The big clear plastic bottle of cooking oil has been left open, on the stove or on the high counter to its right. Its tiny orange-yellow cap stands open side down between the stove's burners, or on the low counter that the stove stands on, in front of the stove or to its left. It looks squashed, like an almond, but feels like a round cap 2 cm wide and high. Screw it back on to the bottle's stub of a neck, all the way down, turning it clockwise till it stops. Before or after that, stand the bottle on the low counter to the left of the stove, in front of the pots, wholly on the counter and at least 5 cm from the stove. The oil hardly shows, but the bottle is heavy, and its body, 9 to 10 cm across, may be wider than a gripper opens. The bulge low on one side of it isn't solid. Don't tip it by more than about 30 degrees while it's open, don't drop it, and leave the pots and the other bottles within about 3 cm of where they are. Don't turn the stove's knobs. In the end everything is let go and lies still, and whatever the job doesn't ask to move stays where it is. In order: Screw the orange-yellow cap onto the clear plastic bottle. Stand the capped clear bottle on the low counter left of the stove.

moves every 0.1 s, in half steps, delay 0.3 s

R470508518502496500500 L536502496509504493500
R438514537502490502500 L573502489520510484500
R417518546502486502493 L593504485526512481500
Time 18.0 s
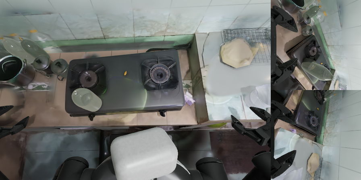C574 R612691282469557576593501537093e598704186 L365691282540559570586501450093e391688181

R413518548502486502493e498508516 L597504487526512481500e576544463
R400522556504482502489e497510525 L608504491528512479500e582538462
R390524561504480502492 L611510489525512477500
R377526567502480504490 L613510501526512479500
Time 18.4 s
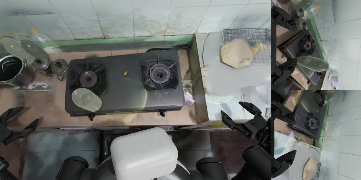C574 R600694289464556575591501542090e597706190 L379691280550544575583500444093e401697179

R371526567502478502493 L608504512524512481500
R369526566502476498490 L594502515518510484500e556510481
R368528562498478498493 L579502517515508488500e539496473
R368528560496478496490 L563508521507506493500
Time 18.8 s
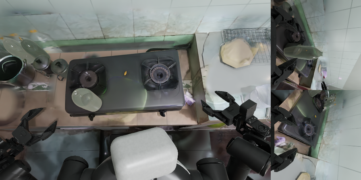C574 R579699302455554572585500553079e596709198 L402692279562521576578500437093e418705174

R366526558495478493493 L554504530503504494500
R366526556493478489490 L533500520e492488487
R365526554497474490493 L513498507e483478476
R419516530497484494500 L504504498
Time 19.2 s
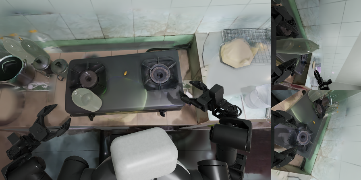C574 R553706316447556564577500564068e597711215 L416693284566510575575500434093e426706172

R471502507498494498500 L500504498
Re511492505 Le495492493
Re510494503 Le495492493
R508498503
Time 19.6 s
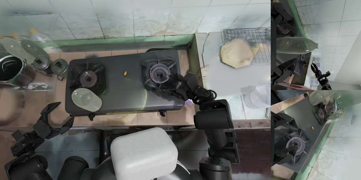C574 R533710324443560556568497573061e595709232 L419692286567509574574500433093e425705170

hold
hold
hold
R471510513498494498482
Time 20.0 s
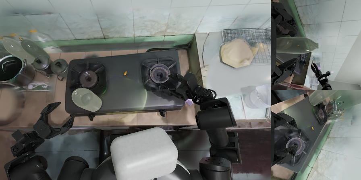C574 R533710324442560555568498573061e596708232 L419692285567509574574500433093e424704169

R443520527496486496482
R421524531495480495486
R417526534495480495495
R406530537495476495500
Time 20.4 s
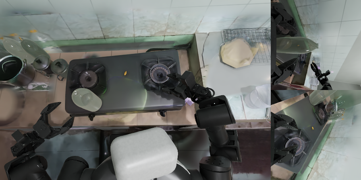C574 R530711326442562553566498575052e595707236 L419692285567509574574500433093e424704169

R398536542493474493500
R396542542491476489500
R396542540492478485500
R402542538492480485500
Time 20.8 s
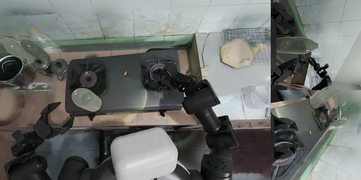C574 R513718334437566542554498584043e590703249 L419692285567509574574500433093e424704169

R409544535492482483500
R427542529492488483500
R436536524492490485500
R448534520492494485500
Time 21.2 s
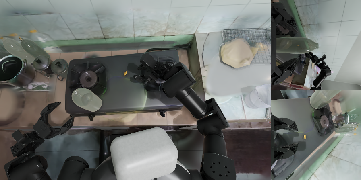C574 R493727342439574528541499591043e579695266 L419692285567509574574500433093e424704169

R456534517494496483500
R473520507497496490500
R490504501
hold
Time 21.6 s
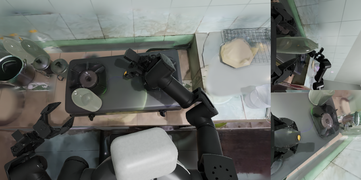C574 R481735347447582520535500594043e566688275 L419692285567509574574500433093e424704169

hold
hold
hold
R496520502 L511500511
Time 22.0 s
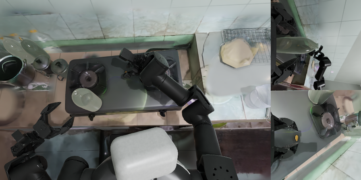C574 R478736348449584519534500594043e562685277 L419692285567509574574500433093e424704169

R493538507 L523500524
R492546503 L532500529
R492544499 L534498530e477486493
R494538501 L536498534e471482491
R494534499 L542504531
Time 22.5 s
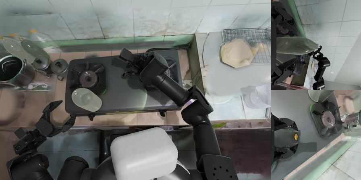C574 R478740349448584519534500594043e561686276 L421693288566509574575499433093e423704169

R496520498e504494504 L540502532
R498508496e509488507 L536500530
R504498504 L534498528e476492505
L532498529e470488503
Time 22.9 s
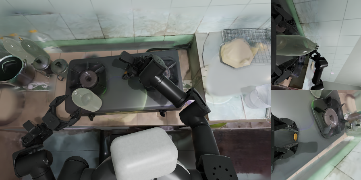C574 R476747349448584518534500594043e559688275 L428693295566509574575499434093e419702170

L522502514
L510500501
R498500500500500500460 L502498500502500502460
R498500500500500500460 L502498500500500502460
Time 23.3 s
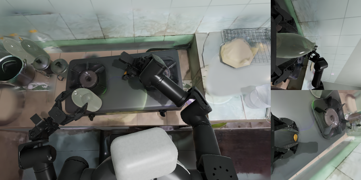C574 R476747349449584518534500594043e560687276 L433693301566509574575500433093e416702172

R500500500500500500467 L502500500500500500460
R500500500500500500478 L500498500500500500460
R500500500500500500478 L500498500500500500460
R498500498500500500478 L500498500500500500460
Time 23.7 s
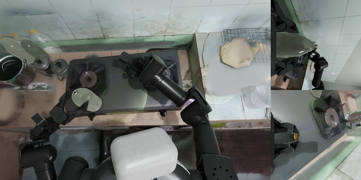C574 R476747349449584518534500594023e560687276 L434693301567509574574500433072e415702172

R500500500
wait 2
Re509488507
Re509488507 Le489488491
R506500503 Le489488491
hold
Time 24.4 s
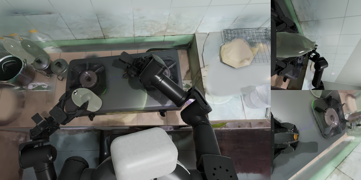C574 R476747349448584518534501594023e560686276 L434693301566509574574500433072e415702172

hold
hold
hold
hold
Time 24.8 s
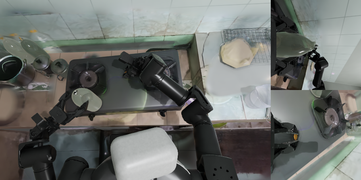C574 R476747349449584519534500594023e561685277 L434693301566509574574500433072e414701171

hold
hold
hold
R500478500500496500490 L500496500
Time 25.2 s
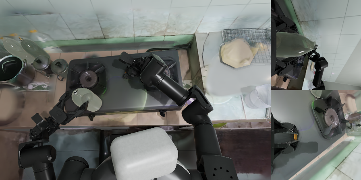C574 R476747349449584518534500594023e561685277 L434693301566509574574500433072e414701171

R498458500500490500490 L500494500
R498436502502484500490 L504488500
R498430500502482500490 L506484499
R500412496502476500490 L518482500502510502490e475490509
R499396492502468500490 L529484503502516502490e464492518
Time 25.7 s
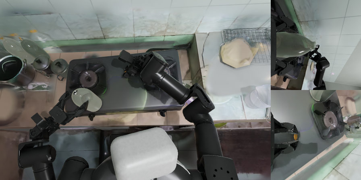C574 R476742348448584515529501596023e562682279 L434693301566509574575499433072e413700172

R499382492504462500490 L547490505502524500490
R501378488502460500490 L561492505502530500490
R502374482502460500490 L569492506502534500490
R501370476504458500490 L571492508502536500490
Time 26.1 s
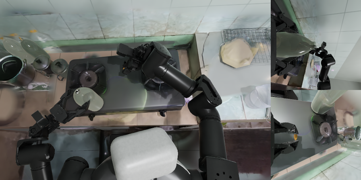C574 R475724346445584504509501600023e565670284 L439691302572509569569500428072e408699174

R500370466502456500490 L572494512502536500490
R500372464502458500490 L572494512502536500490
R495380456502462500490 L570494514502536500490
R492386451502464500490 L568496516502536500490
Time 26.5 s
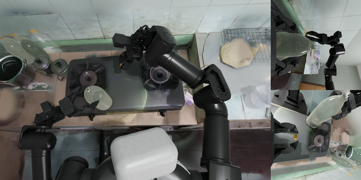C574 R475698339447584486476501597023e566654288 L452690303586509549550500413072e399700186

R492404445502464500490 L564496517502532500490
R491418441502466502490 L560496517502530500490
R493440436500470502490e499454494 L550496514502526500490
R493454436500470500490e503456494 L540496513502520500490
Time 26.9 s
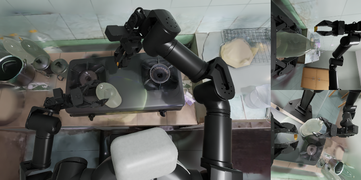C574 R475675329453584472449501586023e562641288 L467691305596509526526500404072e393699204

R498476448504476498490 L527494511502514500490
R496492452502480500490 L519494508502510500490
R497500454500482500490 L509494505
R497502458500486500490e512482497 L502494504
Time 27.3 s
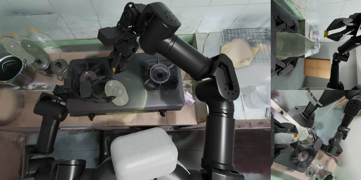C574 R473663316460584462432500573023e561633288 L476691307599509509510500400072e392699218

R497500474500492500490e510480497 L500494502
R504500496 L500494502
L500494502
L500494502
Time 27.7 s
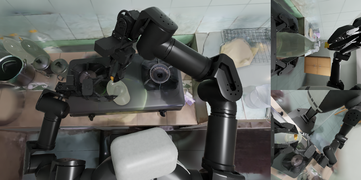C574 R472663307464584458424500565023e563631287 L478691308599509506506500400072e392699222

L500496500
hold
hold
hold
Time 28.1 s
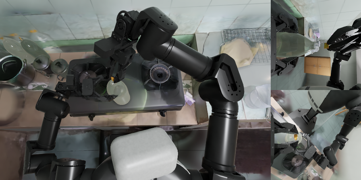C574 R473663307465584459423500564023e563630287 L478690308599509506506500400072e393699222

hold
R500502500 L500502500
R500504500 L500506500
R500506500 L500508500
R500506500e505476495 L500510500
R500506500e505472493 L500510500
R505504505 L500508500
R502504502 L502508500
R500504500 L502508500
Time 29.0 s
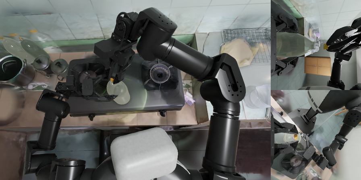C574 R472663306465584458423500564023e564629287 L478691308599509506506501400072e393700222

R500504500e502482496 L500508500
R500506500e501480494 L500508500
R505504505 L502508498
R502504502 L502508498
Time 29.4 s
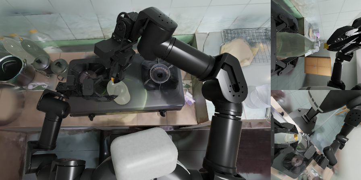C574 R472664306465584458423500564023e564627286 L478692308599509506506501400072e393700222

R500504500 L502508500
R500506500 L502508500
R500506500e500486496 L502508500
R500504500e499484494 L502506500
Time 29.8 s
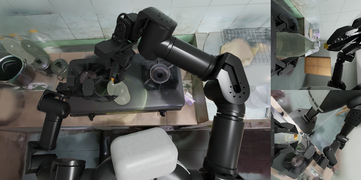C574 R473665307465584459424500564023e565624285 L478693308599509506506501400072e393700221

R502502504 L500506500
L500504500
L500504500
hold
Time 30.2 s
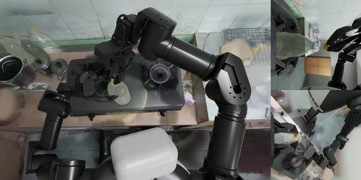C574 R472666306465584458423500564023e565623285 L478693308599509506506501400072e394700221

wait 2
R500508502
R498514502
R500516502
R500516502
R500516500
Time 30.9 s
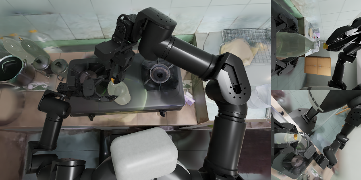C574 R472666307465584459424500564023e565623285 L478693308599509506506501400072e394700221

R500516500
R500516500
R500514500e500494498
R500512498e500492498
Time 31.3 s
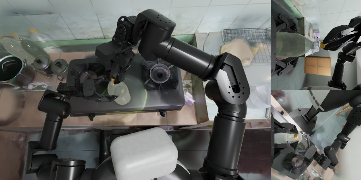C574 R472668307465584459424500565023e565624285 L478693308599509506506501400072e394700221

R502510500
R502510500
R504510500
R502508500
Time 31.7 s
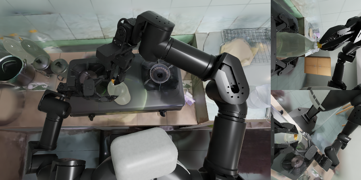C574 R472671307465584459424500565023e565623285 L478693308599509506506501400072e394700221

R502510500
R502510500
R502510500
R502510500
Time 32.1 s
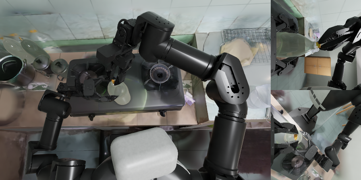C574 R472671307464584459424499564023e565624285 L478693308599508506506501400072e394700221

R502510500
R502508500500508500490
R502506500500516500490
R504506500500526498490e529482491
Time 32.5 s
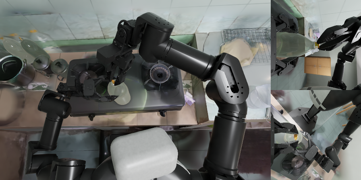C574 R472673307465584459424499564023e566624285 L478693308599508506506501400072e394700221

R504506500500534498490
R504506500500534498490
R504506500500534498490
R504506500502536498490
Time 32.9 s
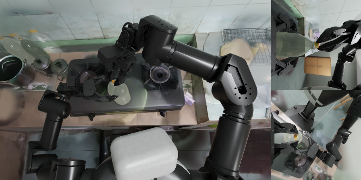C574 R472673307458583464435500576023e570622284 L478693308599508506506501400072e394700221

R504506500502536498490
R504504498500534498490e518508498
R504504498500536498490e514514502
R502504498500536500490
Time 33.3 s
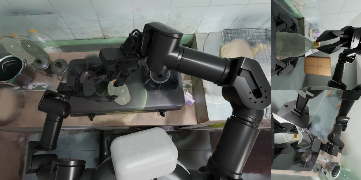C574 R472673308450584477458500591023e576619282 L478693308599508506506501400072e394700221

R502504498500534500490
R502504498498536500490
R504504498498536500490
R504504498500534500490
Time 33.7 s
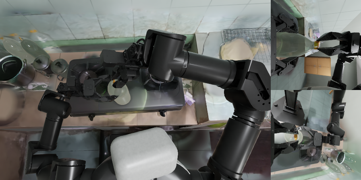C574 R472673308446584492484499599023e578620282 L478693308599508506506501400072e394700221

R502504500498534498490
R502506500498536498490
R504506500498536498490
R504506500498536498490
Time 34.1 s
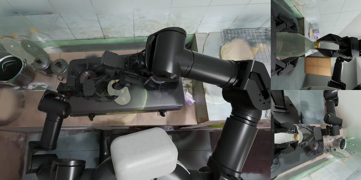C574 R472673308445583507511499599023e578622282 L478693308599508506506501400072e394700221

R504506500500536498490
R506506499502536498490
R506506497500534498490
R506506497500534498490
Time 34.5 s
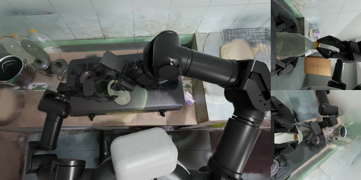C574 R472673309449584521538501592023e579619281 L478693308599508506506501400072e394700221

R504506498500536498490
R504506498500536498490
R504506498500534498490
R504506498502534498490
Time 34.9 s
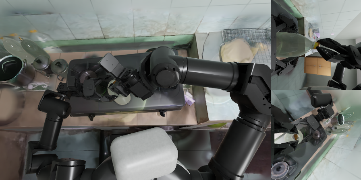C574 R472673309457584534562501578023e580615279 L478693308599508506506501400072e394700221

R504506498502536498490e481508508
R504506498500534498490e477510511
R504506496498534498490
R504506498500536498490
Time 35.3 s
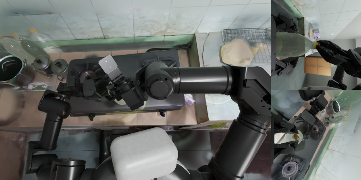C574 R473673309467584544581501558023e578613279 L478693308599508506506501400072e394700221

R504506498502536498490
R502506498500526498490
R502506498500518498490
R504504498500510498490
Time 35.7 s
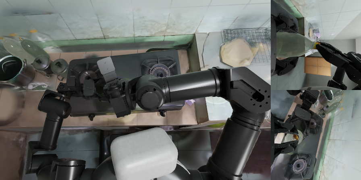C574 R473673309481584551594501534022e572613280 L478693308599508506506501400072e394700221

R504504498
R502506498
R502506500
R504504500
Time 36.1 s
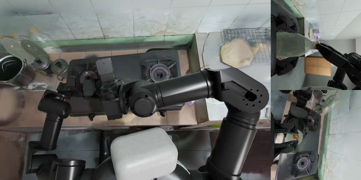C574 R473673309487584553597501523021e568612281 L478693308599508506506501400072e394700221

R502504500
R502504500
R502504500
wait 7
R502502500500500500522
R502502500500500500522
R502502500500500500536
R496494498500500502526
R498474498500500502522 L500500500500500500514
R502454500500500502512e507476487 L500498500500500500514
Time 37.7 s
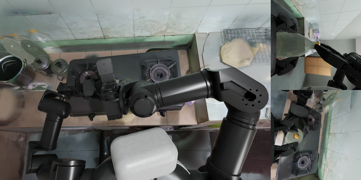C574 R474675309488584553597499523039e568612281 L478693308599508506506501400072e394700221

R525446507500500502514 L500486500500500500512
R548448511502500502510 L498470500500498500506
R582468515502502502506 L496444502502498500494
R604486514 L496426502504500500493
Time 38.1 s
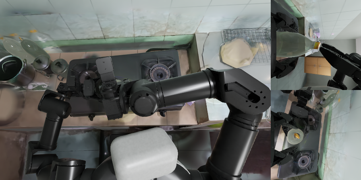C574 R475670308488585552597499523065e570610279 L478693308599509506506500400082e393700222

R617500517 L496418502504500500471
R618506514 L496420502504500502474
R604510512 L496438502504500502472
R584508510 L498456502504500500484
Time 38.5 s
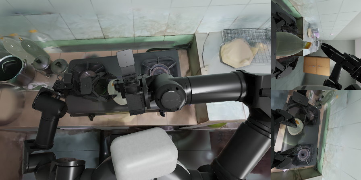C574 R494665311488584553597500522073e587611274 L478683308599509506506498400078e391698224

R543506505 L500478502502500500492
R512502503 L500488502
L500492500
L500492500
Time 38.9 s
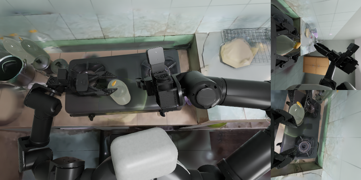C574 R513666314488584553598500522073e604616267 L477674308599509506506499400048e389695227

L500494500
L500496502
hold
hold
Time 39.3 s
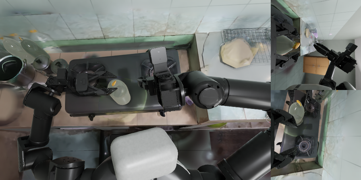C574 R514667314488584553598500522073e605616266 L477673308599509506506499400047e389694228

hold
hold
L500500500500500500460
L500500500500500500460
L500500500500500500463
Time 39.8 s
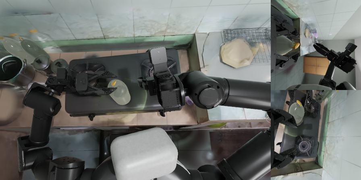C574 R514667314488584553598500522073e605616266 L477673308599509506506500400047e389694228

L500500500500500500481
L500500500500500500483
L500500500500500500483
L500500500500500500483
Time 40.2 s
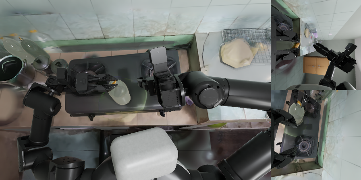C574 R514667314488584553598500522073e605616266 L477673308599509506506500400018e389694228

hold
L500488500
L500478500
L500466498
L498458496
L486454498504496498490
L473454497504492498490
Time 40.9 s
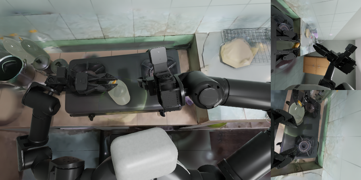C574 R514667314488584553598500522073e605616266 L477671308599510506506498400018e389693229

L455456495504488500490
L443462495504486500490
L423468493504482500490
L410474490502478500490
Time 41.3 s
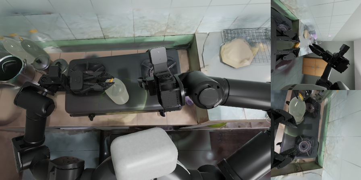C574 R514667314488584553598500522073e605616266 L474664308599509510510499401018e387691228

L394480488502472500490
L384484487504470500490
L376488488502468500490
L376488488502468498490
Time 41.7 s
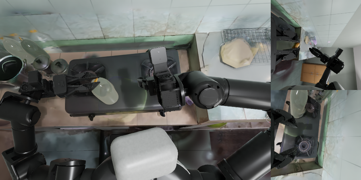C574 R514667314488584553598500522073e605616266 L460660307597510521522499402018e385690221

L374490491504468500490
L372494493502468500490
L373496495502468500490
L373496497502468500490
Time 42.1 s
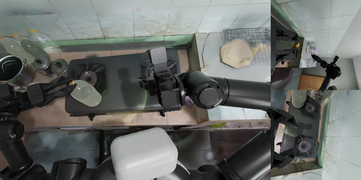C574 R514667314488584553598500522073e605616266 L433658304589510544544500410018e386693207

L375498498502468498490
L375500500502468500490e505504487
L375504502502470500490
L378500504502470500490
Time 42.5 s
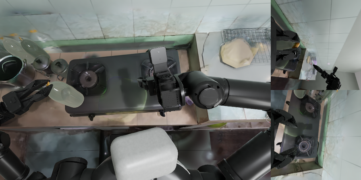C574 R514667314488584553598500522073e605616266 L408658304577510563563500422018e388693200

L378502506502470500490
L378504506502470500490
L386512505502472500490
L398516504502474502490
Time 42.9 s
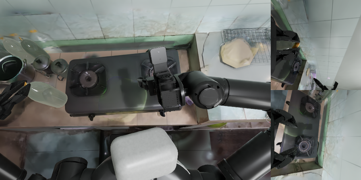C574 R514667314488584553598500522073e605616266 L382661305561510578579499438018e388693198

L414526504502478502490
L424534503504480500490
L438548501502484500490
L450556500502488500490
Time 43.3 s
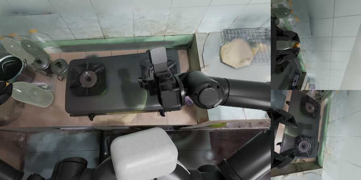C574 R514667314488584553598500522073e605616266 L360665307545510589589500455018e388692198

L466564500502490500490
L476574501502492498490
L480578500502494500490
L482578500502494500490
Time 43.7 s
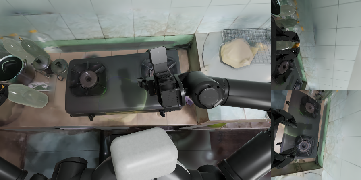C574 R514667314488584553598500522073e605616266 L348675307535510593594500465018e389695198

L484572500502494500490
L486568500502494500490
L488558501
L488552501504496500490
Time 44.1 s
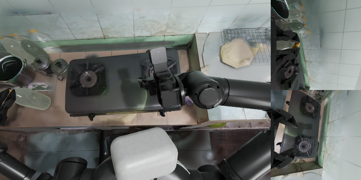C574 R514667314488584553598500522073e605616266 L343694307529510595596500471018e395700198

L492538501
L494532501
L496518502
L496510502
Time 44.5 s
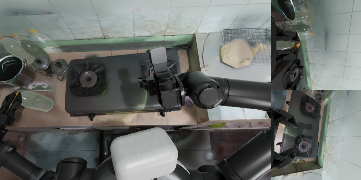C574 R514667314488584553598500522073e605616266 L340708307526510596597500474018e397703200

L498502502
L500502500
hold
hold
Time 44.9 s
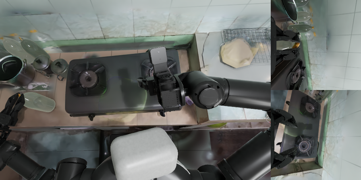C574 R514667314488584553598500522073e605616266 L340713307526509596597500474018e398704201

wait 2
L500500500500498500528
L500500500500498500528
L500500500498500500540
L498502500498500498540
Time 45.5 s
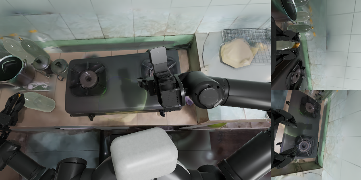C574 R514667314488584553598500522073e605616266 L340713307526509596597501474019e398704202

L498500500500500500540
L500500500500500500532
L495496476500500500519
L489492455500500500509
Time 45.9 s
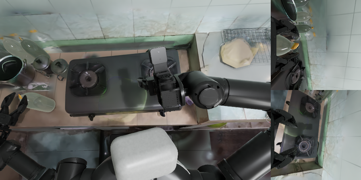C574 R514667314488584553598500522073e605616266 L339713307526509596597501474066e398704201

L484490446
L484488448
L484488448
L484488446
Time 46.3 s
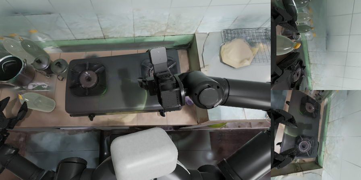C574 R514667314488584553598500522073e605616266 L338712302526509596597501474092e398703199

L484488446
L484490446
L488496467
L495500489
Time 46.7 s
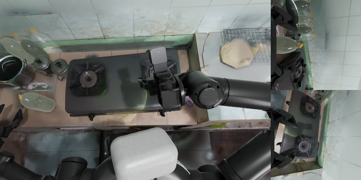C574 R514667314488584553598500522073e605616266 L335709291526509596596501474092e398702194

hold
hold
hold
hold
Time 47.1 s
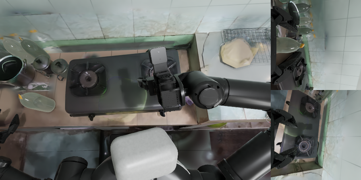C574 R514667314488584553598500522073e605616266 L334708286525509596597501474092e398701192

hold
hold
hold
hold
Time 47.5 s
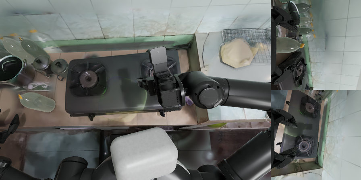C574 R514667314488584553598500522073e605616266 L334708286526509596597501474092e398701192

hold
hold
hold
hold
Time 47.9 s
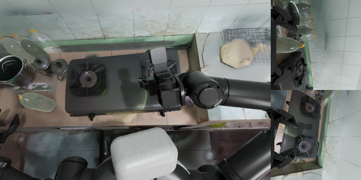C574 R514667314488584553598500522073e605616266 L334708286526509596597501474092e398701192

done
